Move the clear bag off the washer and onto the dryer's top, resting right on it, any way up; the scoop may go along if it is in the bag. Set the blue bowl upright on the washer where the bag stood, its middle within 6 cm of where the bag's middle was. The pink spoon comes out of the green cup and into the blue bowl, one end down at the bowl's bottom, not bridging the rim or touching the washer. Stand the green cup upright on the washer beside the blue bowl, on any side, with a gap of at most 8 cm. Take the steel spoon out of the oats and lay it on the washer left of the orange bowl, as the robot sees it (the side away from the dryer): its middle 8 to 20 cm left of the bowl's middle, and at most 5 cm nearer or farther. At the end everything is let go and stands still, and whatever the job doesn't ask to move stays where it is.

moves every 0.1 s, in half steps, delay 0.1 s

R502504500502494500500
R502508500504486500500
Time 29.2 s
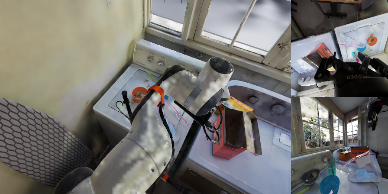C553 R553669359501599514431491571084e473608259

R504518498506474501500
R508524499510466501500
R510530499514458501500
R510532501516452504500
R508532501518450504500
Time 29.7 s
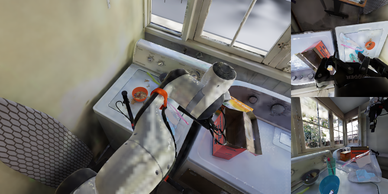C553 R554672358499599515421490561084e473608258

R508532503518448504500
R510532505518448502500
R510534505518448502500
R512534505518448502500
R512534505518448502500
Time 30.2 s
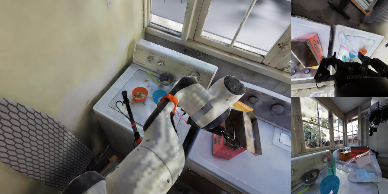C553 R555679356490597523406484529084e477608256

R513534507518448502500
R513534507518450502500
R513534507518450502500
R513534507518448502500
R513534507518448502500
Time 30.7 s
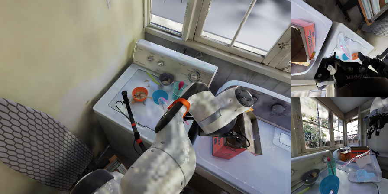C553 R557685356481595526402481497084e482607257

R513536507518448502500
R509538511516456502500
R505538513512464503500
R503534514510472503500
R501528514508478501500
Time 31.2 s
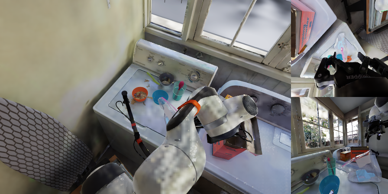C553 R558692355472592527407481469084e487607260

R501522514508486501500
R501518514506490501500
R501516514506494501500
R503518514506496501500
R503520514506496499500
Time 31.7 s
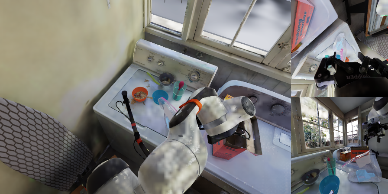C553 R556697356469592526410481461084e489607263

R503516512506498499500
R503510510
R503504510
R505502509
R505500509
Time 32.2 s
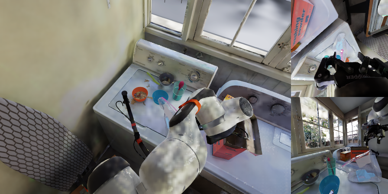C553 R556699357469592526410481460084e489607263

R505502507
R504502504
hold
hold
hold
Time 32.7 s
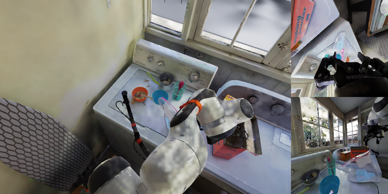C553 R557699358469591528410482460084e490607263

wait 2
R493516505
R489534511
R480556516
R476570518
R481554512
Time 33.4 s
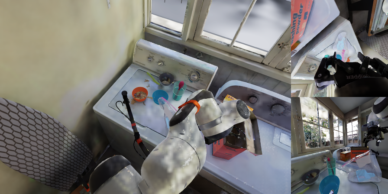C553 R555704360469591528410482460084e490607265

R483548512
R485540513
R487534513
R485534513
R487530511
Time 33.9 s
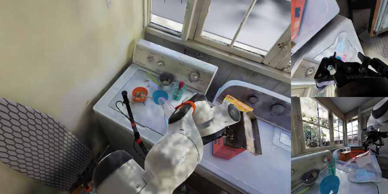C553 R553712362469591528410482460084e492607267

R487526511
R491518507
R491514507
R491514507
R489516507
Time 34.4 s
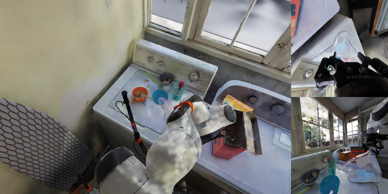C553 R551717363469591528410482460084e493607270

R489518507
R491514507
R493508505
R496504504
R496500504
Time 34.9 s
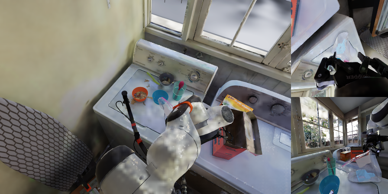C553 R550719364469591528410482460084e493607271

R496498504500500500460
R496498504500500500460
R498498502500500500460
R500498500500500500460
R502498498500500500460
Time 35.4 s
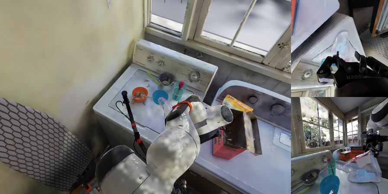C553 R550719365469591528410482459060e493607271

R502498496500502500460
R502498496500502500460
R502498498500500500461
R500498498500500500470
R498498500500500500479
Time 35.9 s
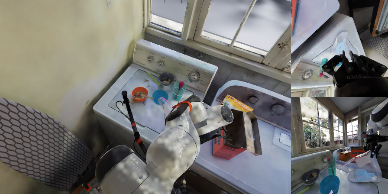C553 R550719364469591528410482460017e493607271

R498498500500500500487
R498498498500500500488
R500498498500500500488
R500498498500500500488
R500480498
R500460498
R500426500
R498394500
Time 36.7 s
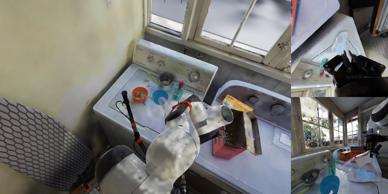C553 R550718365470591528410483460012e493607270

R496390498
R496398496
R495430491
R497460490
R497480490494500501490
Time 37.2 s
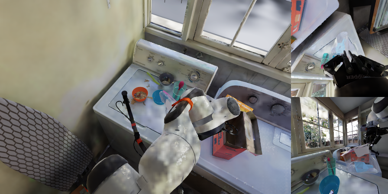C553 R550704366470590530410484459012e489606265

R497488492494500501490
R497488494494500501490
R497488494494500501490
R498488496
R500488498
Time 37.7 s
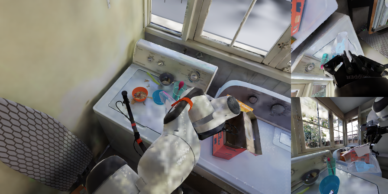C553 R550703365470591529410483460012e489607265

R500492498
hold
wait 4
R511484493
R521466486
R543434472500502500490
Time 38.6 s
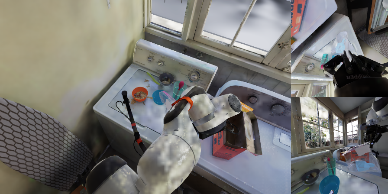C553 R550701364469591527410482460012e489607264

R560408462502504500490
R573386453502506500490
R581376449502506500490
R585376448502508500490
R587378450500508500490
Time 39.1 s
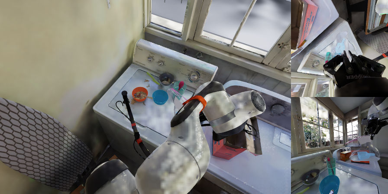C553 R561683356470591529409482462012e488607262

R589390452500510502490
R593400457498510502490
R594420463498510502490
R593436471496510502490
R591450477496510502490
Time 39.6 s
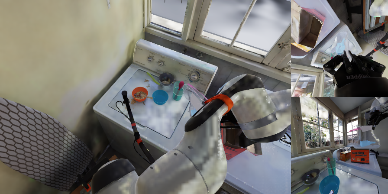C553 R574662344473591532407483469012e490607262

R590456478496510502490
R592460479498512502490
R594460479500514502490
R596464479502516502490
R597466477502516500490
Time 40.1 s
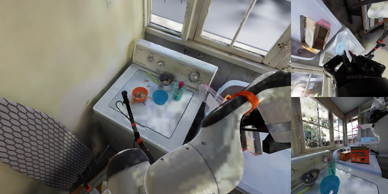C553 R587652335475591532404482478012e496607268

R601472477502516500490
R601476475502518500490
R605482476502518500490
R607486474502520500490
R609492474500520500490
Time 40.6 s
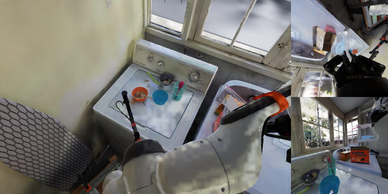C553 R600647327479591536402482489012e502608273

R611498474500522500490
R611504472500522498490
R611508472500524498490
R611512472498526498490
R609514472498528500490
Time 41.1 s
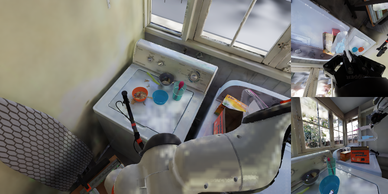C553 R617645318485591540402482506012e514612279

R609518472498528500490
R609522470498528500490
R611528470498528498490
R609530470498530498490
R609534470498530498490
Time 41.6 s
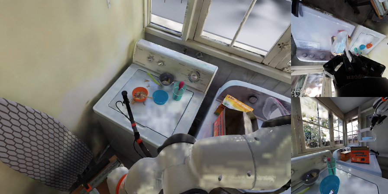C553 R631647310492591541404481522012e523617281

R611536470498532498490
R613542471498532496490
R615546471499530494490
R609560476499528494490
R600568481499526494490
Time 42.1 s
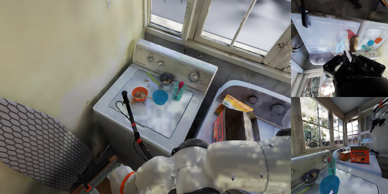C553 R647654301498591542411479542012e534624281

R583582490499520494490
R569590497501516492490
R552598505503510492490
R535604509503506494490
R523606514503502494490
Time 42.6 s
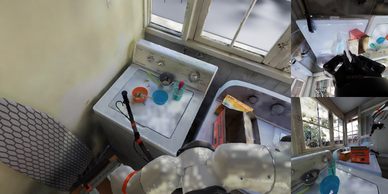C553 R657669297503592540417480552012e538628282

R517606514503500492490
R513606513503498492490
R509606511503498492490
R505604511503498492490
R505602511503498492490
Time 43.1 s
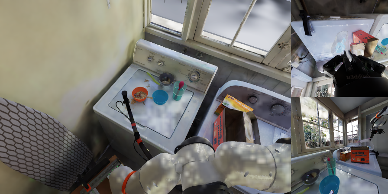C553 R658687297503592540417480552012e538628285

R505602511503498492490
R507602511503498492490
R509574511503498492490
R511570511503498490490
R515564509503500490490
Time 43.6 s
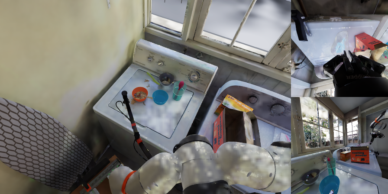C553 R657704297502592540417479552012e538628286

R515564509503500490490
R515550507501500492490
R515548507501500492490
R517542508501498492490
R519542508501498490490
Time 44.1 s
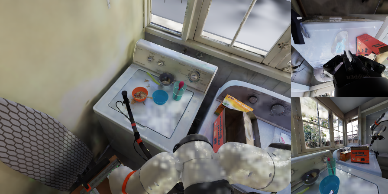C553 R657711298502591541417479552012e538629287

R520538506501500490490
R520536506501500492490
R518534506501500492490
R518534506501500492490
R518536504501500490490
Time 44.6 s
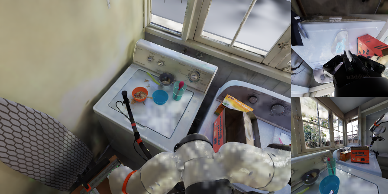C553 R657716298502591541417479552012e539629288

R518530504501500492490
R518526504501498492490
R518520504501498492490
R518516504501500492490
R518516504501500492490
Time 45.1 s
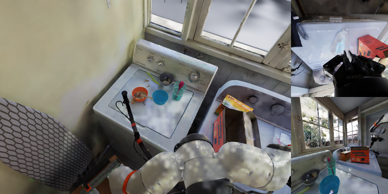C553 R657718298502591541417479552012e539630288

R518516504501500492490
R516516504501500492490
R510512503500500496540
R504508500500500498540
R500506498498500500540
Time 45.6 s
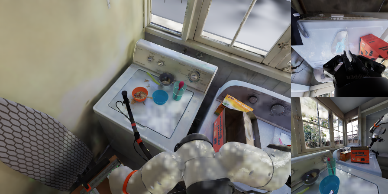C553 R659719299506591542416482552017e540630288

R498504500498500500539
R498504500498500500531
R496504500500500500523
R496502500500500500515
R498500498500500500507
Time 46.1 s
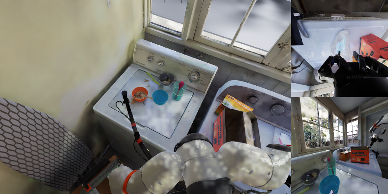C553 R659720299506591541416482552057e540630288

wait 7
R497478490
R496458482
R493426469
R488400459
R477400468499498506476
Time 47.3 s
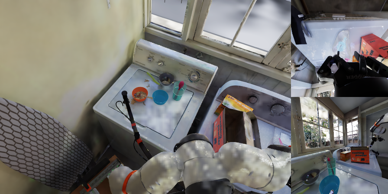C553 R660715296508591541416484552061e539629288

R468408479497498508476
R453434506497500510478
R441456531495500512487
R429474553493502511500
R417484566493502511500
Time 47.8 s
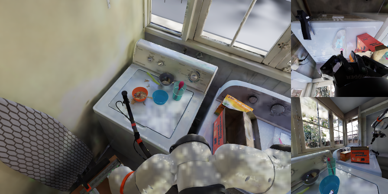C553 R656701295508591541416484551036e533624285

R413486570493504509500
R413486566493504507500
R414486564493506507500
R414486562493506507500
R414488562493506507500
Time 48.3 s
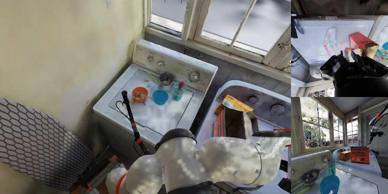C553 R644699309503593537416483552036e523617286

R416488562493506505500
R418490564493506505500
R418490564493504505500
R418492564493504505500
R419494565493504505500
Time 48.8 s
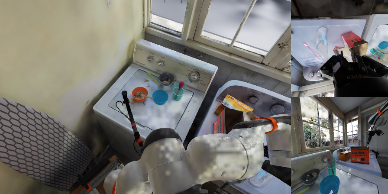C553 R632697321501594534417482553036e514613283

R421496565494506503500
R422496563494506503500
R424498563494506503500
R424500563491504505500
R426502561491504505500
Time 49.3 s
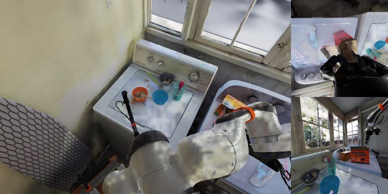C553 R618697336498595531418481554036e507610280

R428504561492506503500
R430506562492506503500
R430506562492506503500
R430508560492506503500
R432508560492506503500
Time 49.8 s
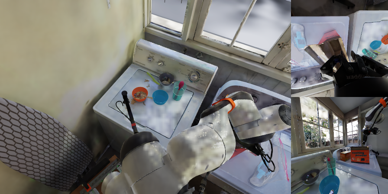C553 R605698350495596528419480555036e503609279

R434512560494504503500
R434512560494504503500
R436516560492504503500
R438516560492506503500
R438518560492506503500
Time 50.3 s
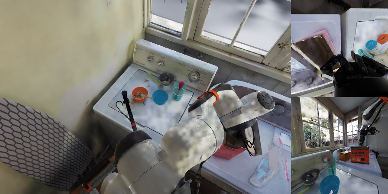C553 R592700364492596526419478555036e501608281

R440520561492506501500
R444524561492504501500
R446528561492504501500
R448532563490504503500
R450536566490506503500
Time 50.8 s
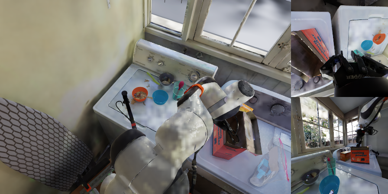C553 R579703376490596524420478555036e500608283

R451538568490506503500
R453540572492506503500
R455540572492506503500
R455538576494506503500
R456538578493506505500
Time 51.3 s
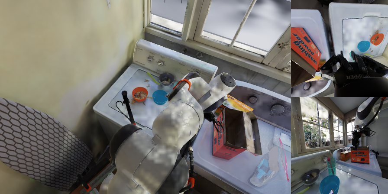C553 R568709388488597521420478556036e500609289

R456540580495506506500
R456540582495504506500
R456542582495504506500
R456544584493506505500
R454544584493506505500
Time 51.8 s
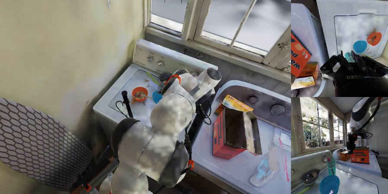C553 R557715401485597519421477556036e500612297

R456546584493506505500
R454546584495506506500
R456550582495506506500
R458550578495506506500
R472540562495506506500
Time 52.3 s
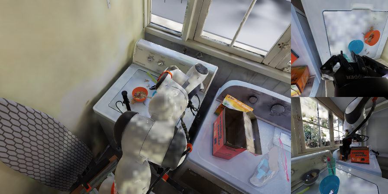C553 R547723413482597517422476557036e501616306

R479538554495504506500
R483536549498504504500
R486534545498506504500
R484532541498506504500
R489526533498506504500
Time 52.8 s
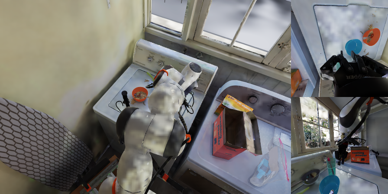C553 R541729420481597516422475557036e502619312

R491524529498506502500
R496522526
R496522524
R494522522
R494524522
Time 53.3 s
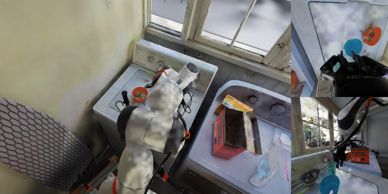C553 R540732423481597516422475558036e502621315

R494522522
R496518520
R498512518
R500508516
R501506514
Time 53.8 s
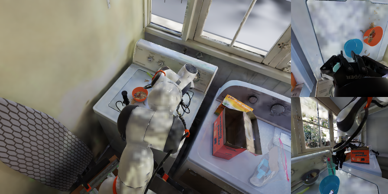C553 R539734424481597516422475558036e502622316

R501506512
R499506508
R500504504
hold
hold
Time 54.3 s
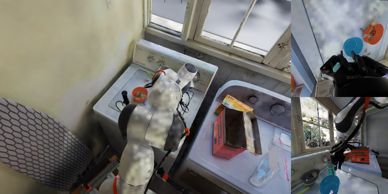C553 R539736426481597516424475560036e503623318

R499496494
R499496494
R499498494
R499498494
R499498494
R499498494
R498496496
R498496496
R498496498
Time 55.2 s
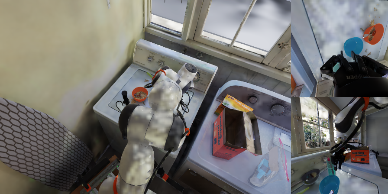C553 R539736426480597515424475560036e503624319

R498496498
R494516501500498502500
R492536503
R489556507
R489572509
R493570511
R498566516
R500556516
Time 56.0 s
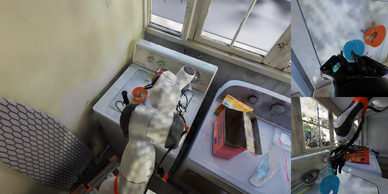C553 R536743426478597513424474560036e504626321

R503548514
R505540515
R507536515504498496500
R507534515504498496500
R507534515504500496500
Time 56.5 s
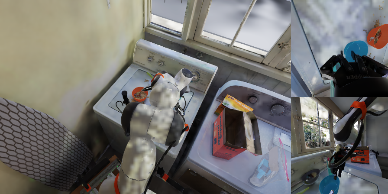C553 R534748427477597513424474560036e504628323

R506534517504500496500
R507530515504500496500
R509526515504498496500
R509520515507498495500
R511518515507498495500
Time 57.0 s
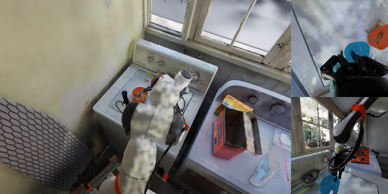C553 R534751427477597513425474560036e505629325

R511516515506500497500
R509516513504500496464
R509516509502500496464
R505512507502498498466
R504506504502498498475
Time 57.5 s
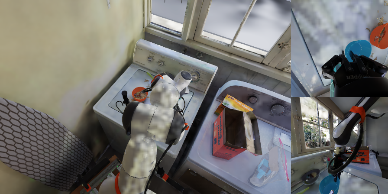C553 R535752428478597514424474560025e505630325

R502500504500500500484
R500496502500500500492
R500494502
R500496500
hold
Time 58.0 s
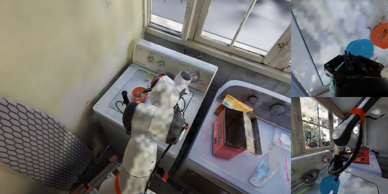C553 R535753429479597515424474559004e505630326

hold
R498498498
R498498498
R498498498
R498498496
R498498496
R507480493
R515460491
R528436481
R537414469
R533424453
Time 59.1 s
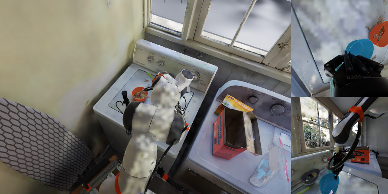C553 R537749429478596516424473559004e505629325

R526440442
R513468423
R505490404500496498496
R501500388
R503500380
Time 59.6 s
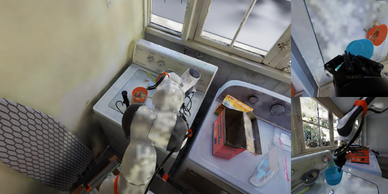C553 R541741421477596515425472560004e505624318

R507496380504498496496
R507492382506500497496
R509488384506500497496
R509486384508500497496
R513484387509500495496
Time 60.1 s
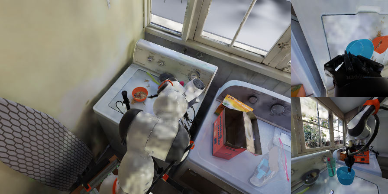C553 R544742403476596514424472559004e504617308

R515484387509500495496
R514484393506502497496
R513484401506502497496
R510496419506502497496
R506510434506500497496
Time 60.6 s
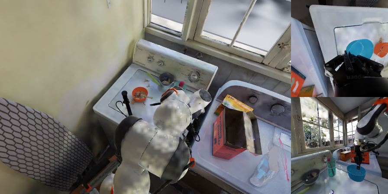C553 R547740386476596516425472559004e502612298

R502536454506500497496
R501552468507500495496
R502558478505500494496
R504546484
R505542490
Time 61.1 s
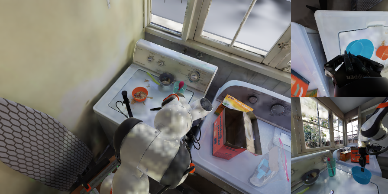C553 R547746379476595517425470559004e502612296

R507538495
R506536497
R504534496
R504532496
R504530496
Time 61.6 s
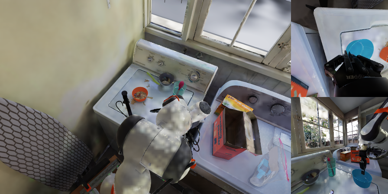C553 R548751379476596517425470559004e504613299

R504530496
R504528496
R504522496
R506516497
R506510497
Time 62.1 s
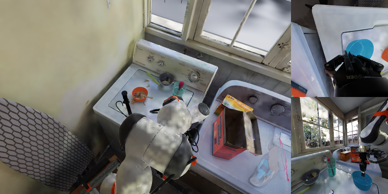C553 R547754379476596517425470559004e504614301

R506508497
R506508497
R506508497
R505508494502500496528
R503506494500500498528
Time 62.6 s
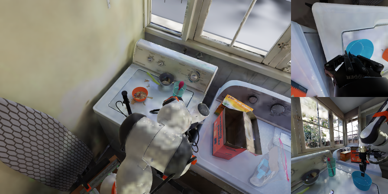C553 R548755379477596518424471559005e505614301

R501502494500500500527
R500500498500500500518
R500500500500500500510
hold
hold
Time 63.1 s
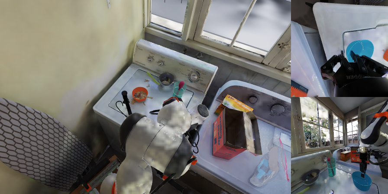C553 R548756378478596518424471559032e505614301

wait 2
R504478496
R509458491
R515426489
R522394484500496500500
R515390493498492500500
R510396505496488500500
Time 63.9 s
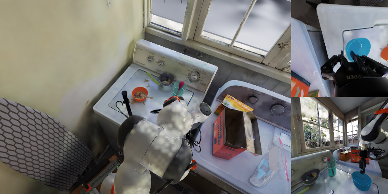C553 R551749379479596520423471557032e503613298

R501416528494480495500
R496434546492474495500
R492446564493468493500
R491450575491464491500
R494454582491462491500
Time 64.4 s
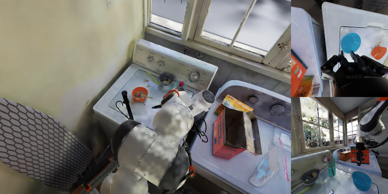C553 R552735384480596518416474547032e501611293

R500458584491460491500
R504460585489458489500
R506460583489458489500
R508460585489458489500
R508458585489458489500
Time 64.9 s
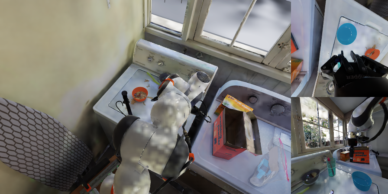C553 R550727399484598513405481526032e501613299

R508458585489460489500
R508456585489460487500
R510456587489460487500
R510456587491458487500
R510456587491458487500
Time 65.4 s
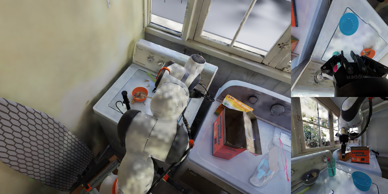C553 R549717416488599508401488499032e504618309

R512456588489460485500
R512460584489462485500
R511464577489466485500
R512472565491470487500
R513484555491476489500
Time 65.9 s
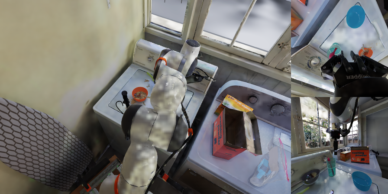C553 R548710431494600505403495475032e506624318

R512494545491480489500
R513500537491484491500
R509502527491488491500
R508504517493492493500
R507506511493494493500
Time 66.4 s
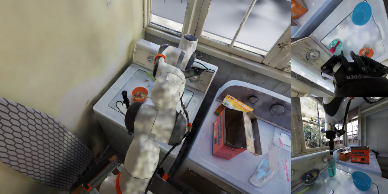C553 R548710439496600503406497465032e507630325

R508508505493496493500
R508510505493496493500
R506510505493496493500
R506504503493496493500
R506500503495498493500
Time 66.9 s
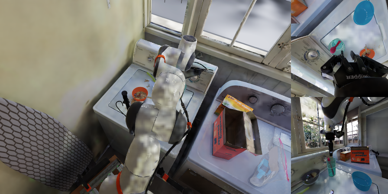C553 R549713440496600503407497463032e508632327

R506496503495498491500
R506492501495498491500
R506492501495500491500
R506492503495500493500
R504494500496500496500
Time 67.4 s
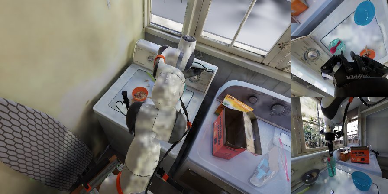C553 R549713440497600502408498462032e508633327

R504498498
R504500498
R504500496
hold
hold
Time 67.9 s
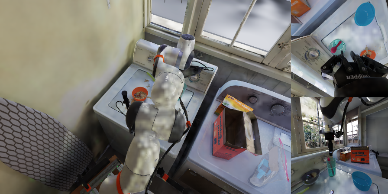C553 R549713440499600501408499462032e507633328

hold
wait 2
R498520496506500501500
R497540492512500501500
R497560490514500501500
R495566485514500503500
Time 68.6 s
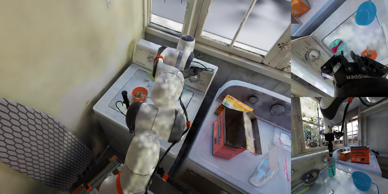C553 R550716441500600502407500462032e507633328

R492554483512500505500
R492540483512500505500
R491528487510500505500
R489522489510498505500
R489516491508498505500
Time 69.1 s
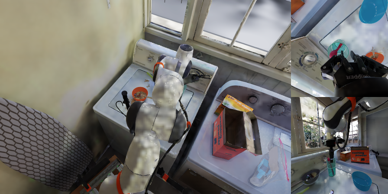C553 R550726440500600504407501463032e508633328

R491514493508498505500
R490512495508498505500
R492514497508498503500
R492518497508498503500
R492514497508498505500
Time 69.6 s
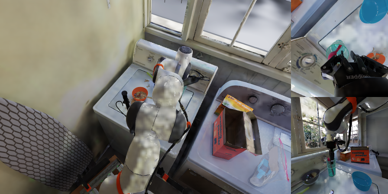C553 R550729439500600505407501463032e508633328

R492510499508498505500
R494506499508498505500
R494504501508498503500
R494504501508498503500
R494502501508498505468
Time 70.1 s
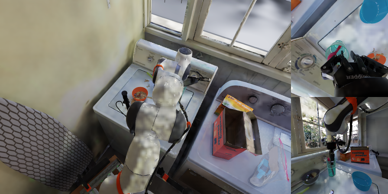C553 R550730439500600505407501463032e508633328

R492500497506498505468
R494498495504498502470
R495494493502498502479
R495492493502498500488
R496492496
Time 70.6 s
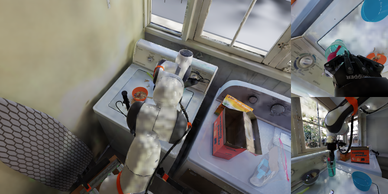C553 R549732440498600508407501463005e508633327

R498494498
hold
hold
hold
hold
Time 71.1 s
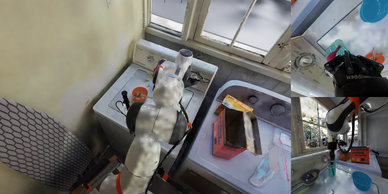C553 R549731439498600508407501462004e508631326

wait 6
R502480502
R500460500
R496434498498502500496
R493414491498504502496
R484424480496508502496
R476442474494514501496
R462466460492524503496
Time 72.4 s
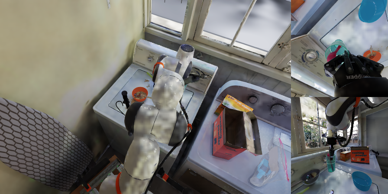C553 R549721439499599510407503463004e507629323

R447486447490532503496
R432494431488540503496
R425492419488544501496
R428488415488544499496
R436486416488544499496
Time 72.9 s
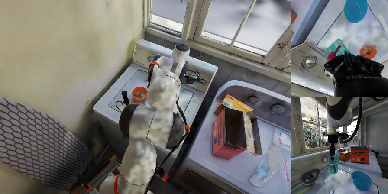C553 R541719434497600507402499479004e503624319

R453490427490536497496
R468496439492530495496
R482520454494520495496
R493538467496516496496
R498544476497510494496
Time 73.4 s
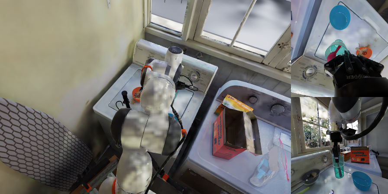C553 R531719424497600503400497499004e499618312

R502544484499508494496
R503536490499506494496
R503530494498506496496
R504526496498504496496
R506526501498504496496
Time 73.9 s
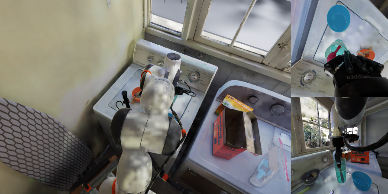C553 R530726421497600503400497501004e499618312

R506526501498504496496
R506526503498504496496
R506524503498504496496
R506518503496504496496
R506512503496504496496
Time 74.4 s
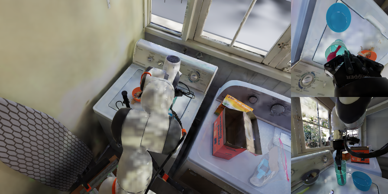C553 R530729421497600503400497502004e499619313

R506508503498504496496
R506504503498504496496
R506504503498504496496
R506504503
R504504502498502496522
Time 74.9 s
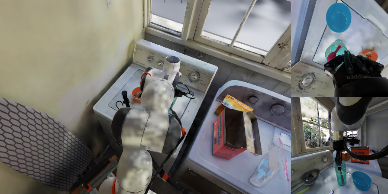C553 R531730421498600502400498503004e499619313

R504502504498502498522
R502500504500500500520
R502500504500500500512
hold
hold
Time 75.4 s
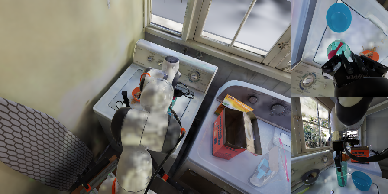C553 R531730421500600502400500503026e499619314

hold
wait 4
R500480498
R500460498
R500430496
R499404490
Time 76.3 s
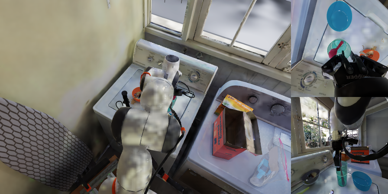C553 R532729423500600503400500504026e499619314

R499402486498496502500
R502410484498492502500
R507438485498486502500
R513462489496478502500
R527474495496468504500
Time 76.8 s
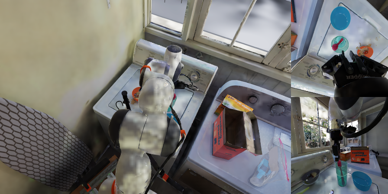C553 R532715424500600504400500501026e498617311

R538478502496460504500
R543478510498456504500
R541482516498458504500
R533486517497462506500
R523488514497466506500
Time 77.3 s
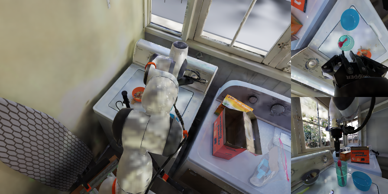C553 R539711425500600503402501481026e500618312

R517490514497472506500
R511490511497476506500
R509490509497478508500
R505492507497482508500
R507496507497482508500
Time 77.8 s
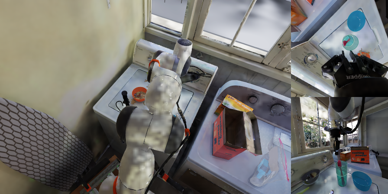C553 R544709427500600502407501465026e502621315

R505500507499484506500
R502502504499486506500
R498500502499490506500
R494498499499494506500
R494496499499496506500
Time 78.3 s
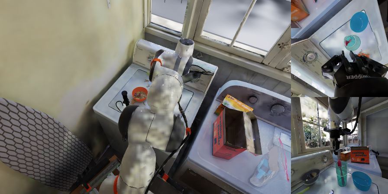C553 R546710428499600502409500459026e503622317

R494494497499496506500
R494496497499496506500
R494496497499496506500
R494498499
R494500499
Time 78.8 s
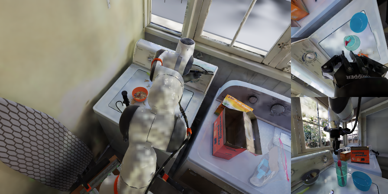C553 R546709428498600502410499457026e504622317

R496500502
hold
hold
hold
hold
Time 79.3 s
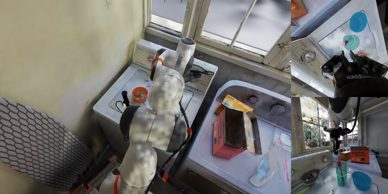C553 R545709428496600502410498457026e504623317

hold
R505512490
R510524481498498498500
R515540471
R515548465498496496500
R517546469501496494500
R514542477503496492500
R512536481503498492500
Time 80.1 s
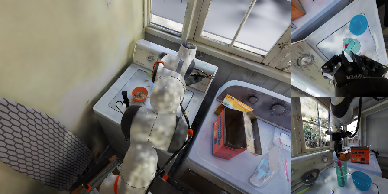C553 R547716425495600499411496455026e505623317

R509532485503498492500
R509526487503498492500
R511524489503498492500
R513524491503498492500
R513524493503498492500
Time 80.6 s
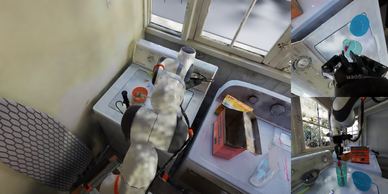C553 R546720423495600499411495455026e505623316

R513522495503500492500
R513516495503500492500
R513512495503500492500
R513508495505500492500
R513506495505500492500
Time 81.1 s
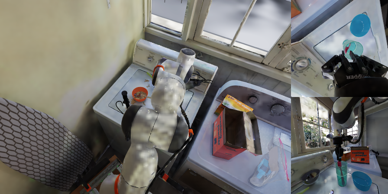C553 R546723423495600499411495455026e506623317

R513506495503500492500
R509504491503500492500
R505500492501500494474
R501496492500500496474
R497492494500500498477
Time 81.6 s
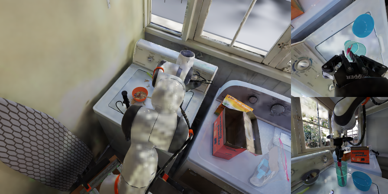C553 R548724423498600500411499454019e506623317

R496490496500502500486
R496494498500502500494
hold
hold
R498504502
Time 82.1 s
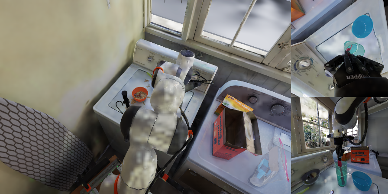C553 R548723422499600501411499454003e505622315

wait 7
R502482504
R504462504
R508422505
R510386503
R512356499
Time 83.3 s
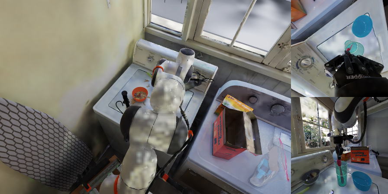C553 R549719423499600501411500455003e505622315

R514340499
R514338497
R516342500
R516366498
R516386496497496506497
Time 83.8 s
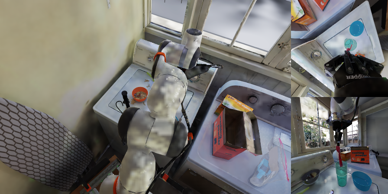C553 R551691424500600501410501455003e504620312

R517426490495494510497
R517458486493492513497
R516504479492490521497
R517538473491490527497
R517564465489488531497
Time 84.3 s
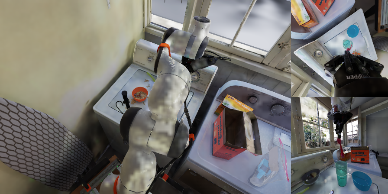C553 R553679421497600499411497455003e505620313

R518572460489488533497
R514576455489486533497
R510574455491486535497
R506574454491486535497
R506574454491486535497
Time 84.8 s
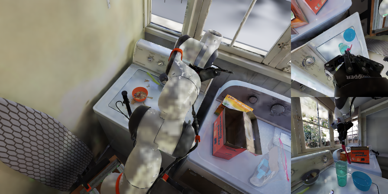C553 R557694412479597490416477451003e512625315

R506574456493486535497
R506576458493486535497
R504576460495486534497
R503576464495488534497
R503576468495488534497
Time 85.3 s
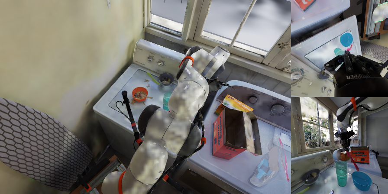C553 R559710404463591482424459449003e518630318

R503574470495488534497
R504574478497488532497
R505574486499490528497
R502568496502492522497
R500560502502494516497
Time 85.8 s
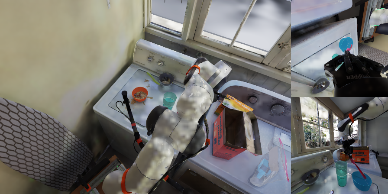C553 R560726397451584475434446448003e525638322

R499546508505496513497
R501528514507498509497
R502522516507498507497
R504518516507498507497
R505518515507498507497
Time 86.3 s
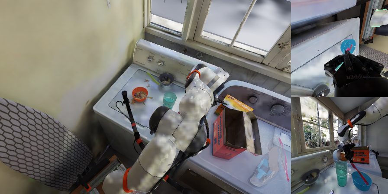C553 R560735396448581473437443448003e527642324

R505520515508498505497
R505520515510500505497
R505518515510500505497
R503518512508498505497
R501516510507498507497
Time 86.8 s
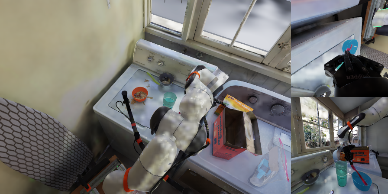C553 R560739396448581473437443448003e528644325

R501510510507498507497
R501506510508498505497
R503502510508500505497
R503498510508500505497
R501498510508500505497
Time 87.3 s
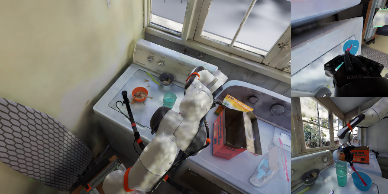C553 R560741396448581473437443448003e528645325

R501498510508500505497
R501498508508500505497
R501500506506500505497
R500500504
hold
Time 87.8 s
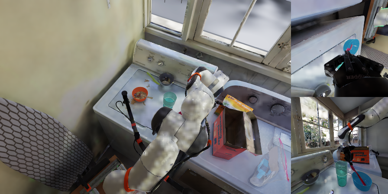C553 R560740397447581476438443446003e529645324

hold
hold
hold
hold
hold
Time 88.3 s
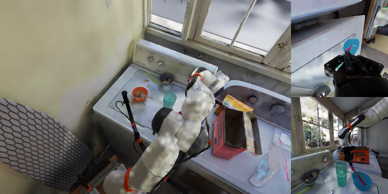C553 R560741398446581476439443445003e530645324

R502500500498500498521
R502500500498500498521
R502500500498500500519
R502500500498500500511
R508482503
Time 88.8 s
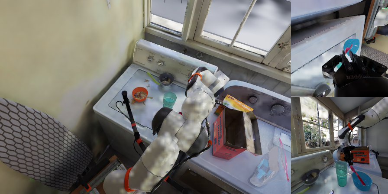C553 R560741398446581477438443445023e530645324

R514464503
R521434508498498500508
R525412510498498498508
R515414515498498496506
R502424518499498492500
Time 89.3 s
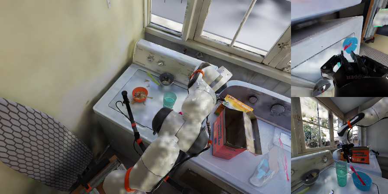C553 R563732401447582478439445444032e530646325

R478440522501496488500
R457446526503494486500
R439446528504492482500
R433446530506492478500
R427452527506492476500
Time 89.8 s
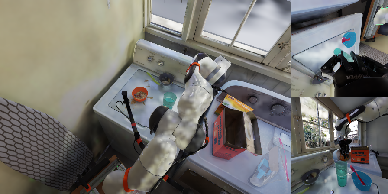C553 R559722409452585480438451439032e526643325

R425460523506492476500
R424470519506492478500
R424478519506492478500
R424486517504492480500
R424492517504492480500
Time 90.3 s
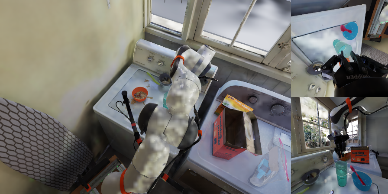C553 R545716419463591483437462433032e517636325

R424500517504492482500
R424506519504494482500
R424512517502494484500
R426516517502494484500
R428522517501492486500
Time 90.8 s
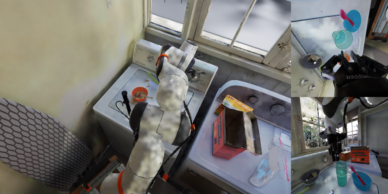C553 R530717427471594484438469428032e510633326

R430526517501492486500
R432532518501494488500
R436534518499494488500
R457530510499496490500
R465532509499498492500
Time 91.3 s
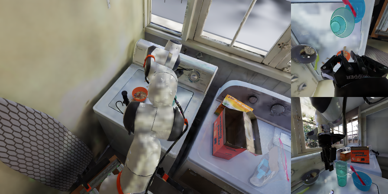C553 R515722432477596484440473425032e505633328

R473532505501498492500
R478530504501498494500
R480528502501498494500
R484522500499498494500
R488520497499500494500
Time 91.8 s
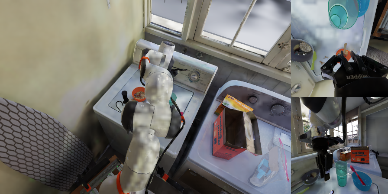C553 R510726435478596484441474424032e503634330

R492520495499500494500
R494520495501500494500
R494522495501500494500
R493522493501500494500
R495518491499500494500
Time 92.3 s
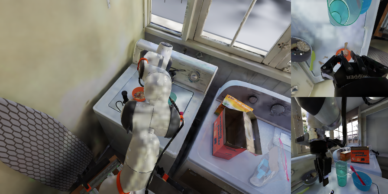C553 R507729436479596484442474423032e503635332

R497512492499500494500
R499508492499500494500
R501506492
R501504492
R503504492
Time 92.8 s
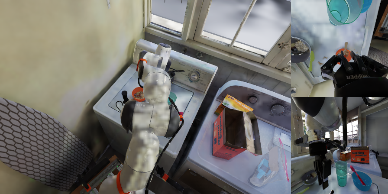C553 R507731436479596483442474423032e503636332

R501504492
R501502494
R501498494
R501494494
R501494494
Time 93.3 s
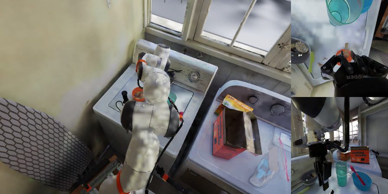C553 R507732435481597483441475423032e502636332

R500494496
R500494496
R500496496
hold
hold
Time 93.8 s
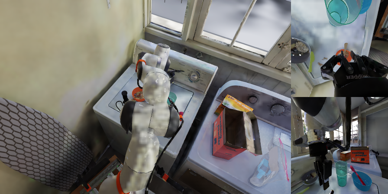C553 R507731435482597483441475423032e502635331

hold
hold
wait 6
R496516496
R495532489
R491548485500498500500
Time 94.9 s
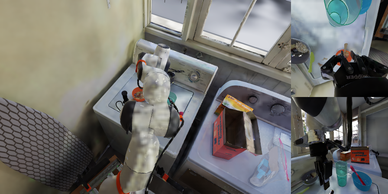C553 R507732434482597483441475423032e502635331

R492554481
R492548483
R493540487
R495534489
R497528494
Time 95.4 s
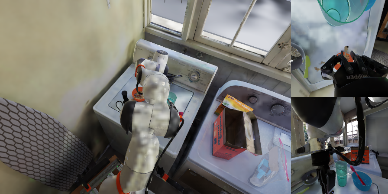C553 R505741432482597483441475423032e502635331

R496524496
R496522498
R496522498
R496524500
R498522500
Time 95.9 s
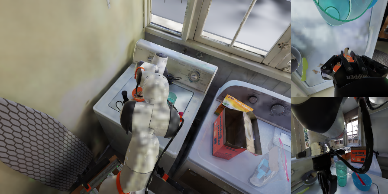C553 R505744430482597483440475423032e502635331

R498516502
R500512504
R500510504
R499508506
R500508504
R500508504
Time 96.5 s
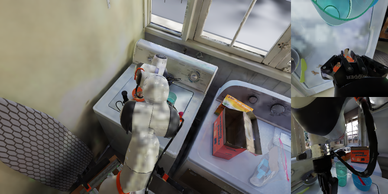C553 R504746430482597483441475423032e502635331

R502506504502496502468
R502502504502496502468
R502500504500498502470
R502498504500500500479
R500496504500500500485
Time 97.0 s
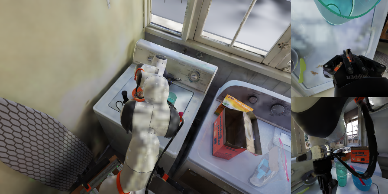C553 R504747430482597483442476422015e503635331

R500496502500500500486
R500498502500500500486
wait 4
R502478496
R505458494
R507422491
R510392483
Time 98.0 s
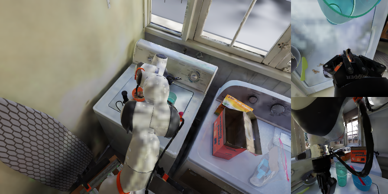C553 R505745432482597484442476422015e503635331

R502388484498504498490
R493394487498508498490
R474426500499518494490
R457454512499528490490
R439482526501538486490
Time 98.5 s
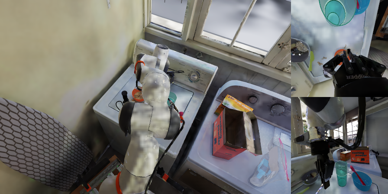C553 R505729433483597486439478424015e501631328

R428500537502544482490
R425508549506548480490
R426516555506550478490
R432520560508552479490
R436522562508554479490
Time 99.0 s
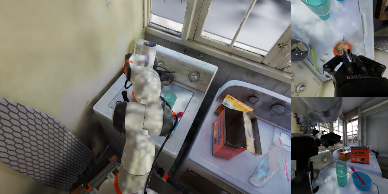C553 R491729440488599491420486442015e495631330

R436522564510554479490
R436522564510554479490
R436522562512554479490
R436522562512554479490
R436524560514554481490
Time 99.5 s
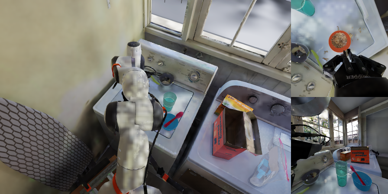C553 R478733450498600498405498470015e487636335

R436524558514554481490
R436524556516556481490
R439524552518554482490
R439526548520554484490
R440526542522554484490
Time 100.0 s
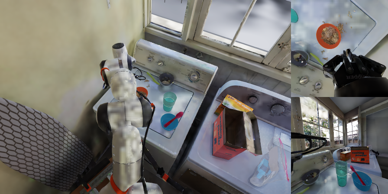C553 R465738458509600504400508502015e478643339

R442528535525552486490
R445530527527552487490
R451532509531548489490
R456534494535546491490
R471536471537540495490
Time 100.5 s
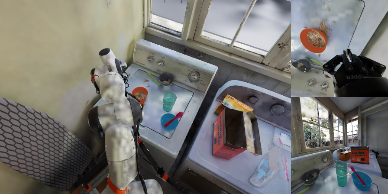C553 R453745463518597515407512534015e468647341

R483534450536534497490
R500524438532526501490
R511514431526518502490
R516508439518512502490
R519506450510508503490
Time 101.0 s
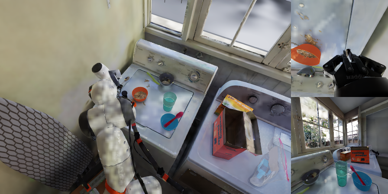C553 R447755459522593530413505550015e462644337

R518506462506506503490
R515504471506506501490
R514500477506506501490
R510500481504504500490
R509502485
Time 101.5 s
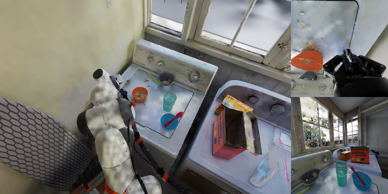C553 R449759455522592532414503551015e461642335

R509502487
R509504489
R509500493
R509498495504504500490
R509496495504504498490
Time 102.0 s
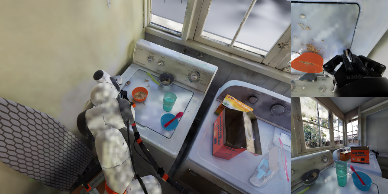C553 R449760454522592532414503551015e461642335

R509496495504504498490
R509496495
R509496495
R507496495
R505498494
R505498494
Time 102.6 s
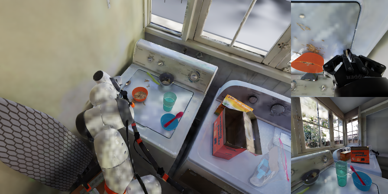C553 R449760454523591533415502552015e460642335

R505498494
R505498494
R503498494
R503498494
R501498494
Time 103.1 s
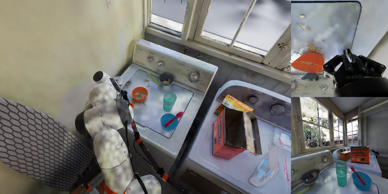C553 R450760454523591534415502553015e460642335

R500498496
hold
hold
hold
hold
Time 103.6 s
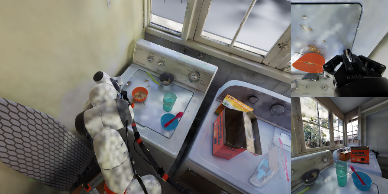C553 R450760453523591533415502553015e460641334

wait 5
R498498502500500502514
R498498502500500502514
R498498502500500502514
R498498500500500502507
R500486500
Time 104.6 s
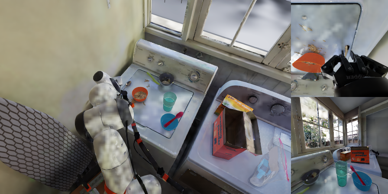C553 R450760453523591533415502553029e460641334

R500472500
R499448494
R495428485
R492416475
R491414467
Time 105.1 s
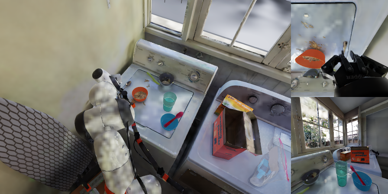C553 R449754454522591535415500553029e461639333

R493428467
R495446467494498495500
R498472474494498495500
R500490480496498496500
R501502486
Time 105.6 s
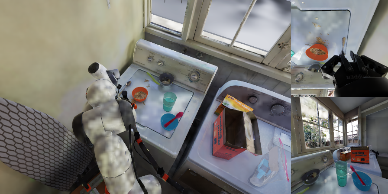C553 R447740452522591535415500553029e463631327

R503506488
R503506492
R503504494
R502502496
R502500496
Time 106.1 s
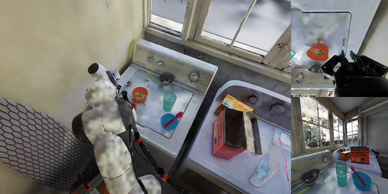C553 R447741450522592534415501553029e463630326

R504498498
R504498500
hold
hold
hold
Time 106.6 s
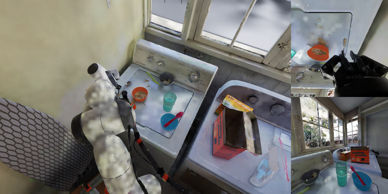C553 R447741450523591534415502553029e463630326

hold
hold
hold
hold
hold
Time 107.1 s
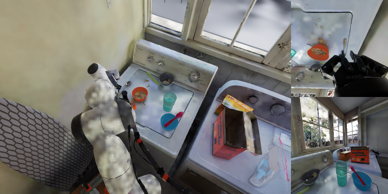C553 R448741450523591534415502553029e463630326

hold
hold
hold
hold
hold
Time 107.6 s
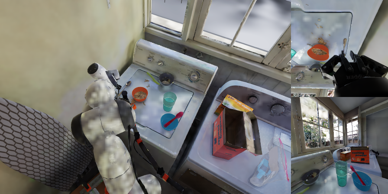C553 R448741450523591534415502553029e463630326

hold
hold
hold
hold
hold
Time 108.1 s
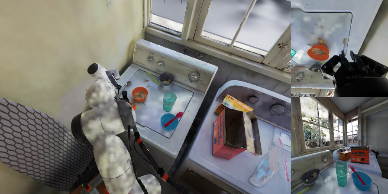C553 R448741450523591534415502553029e463630326

done
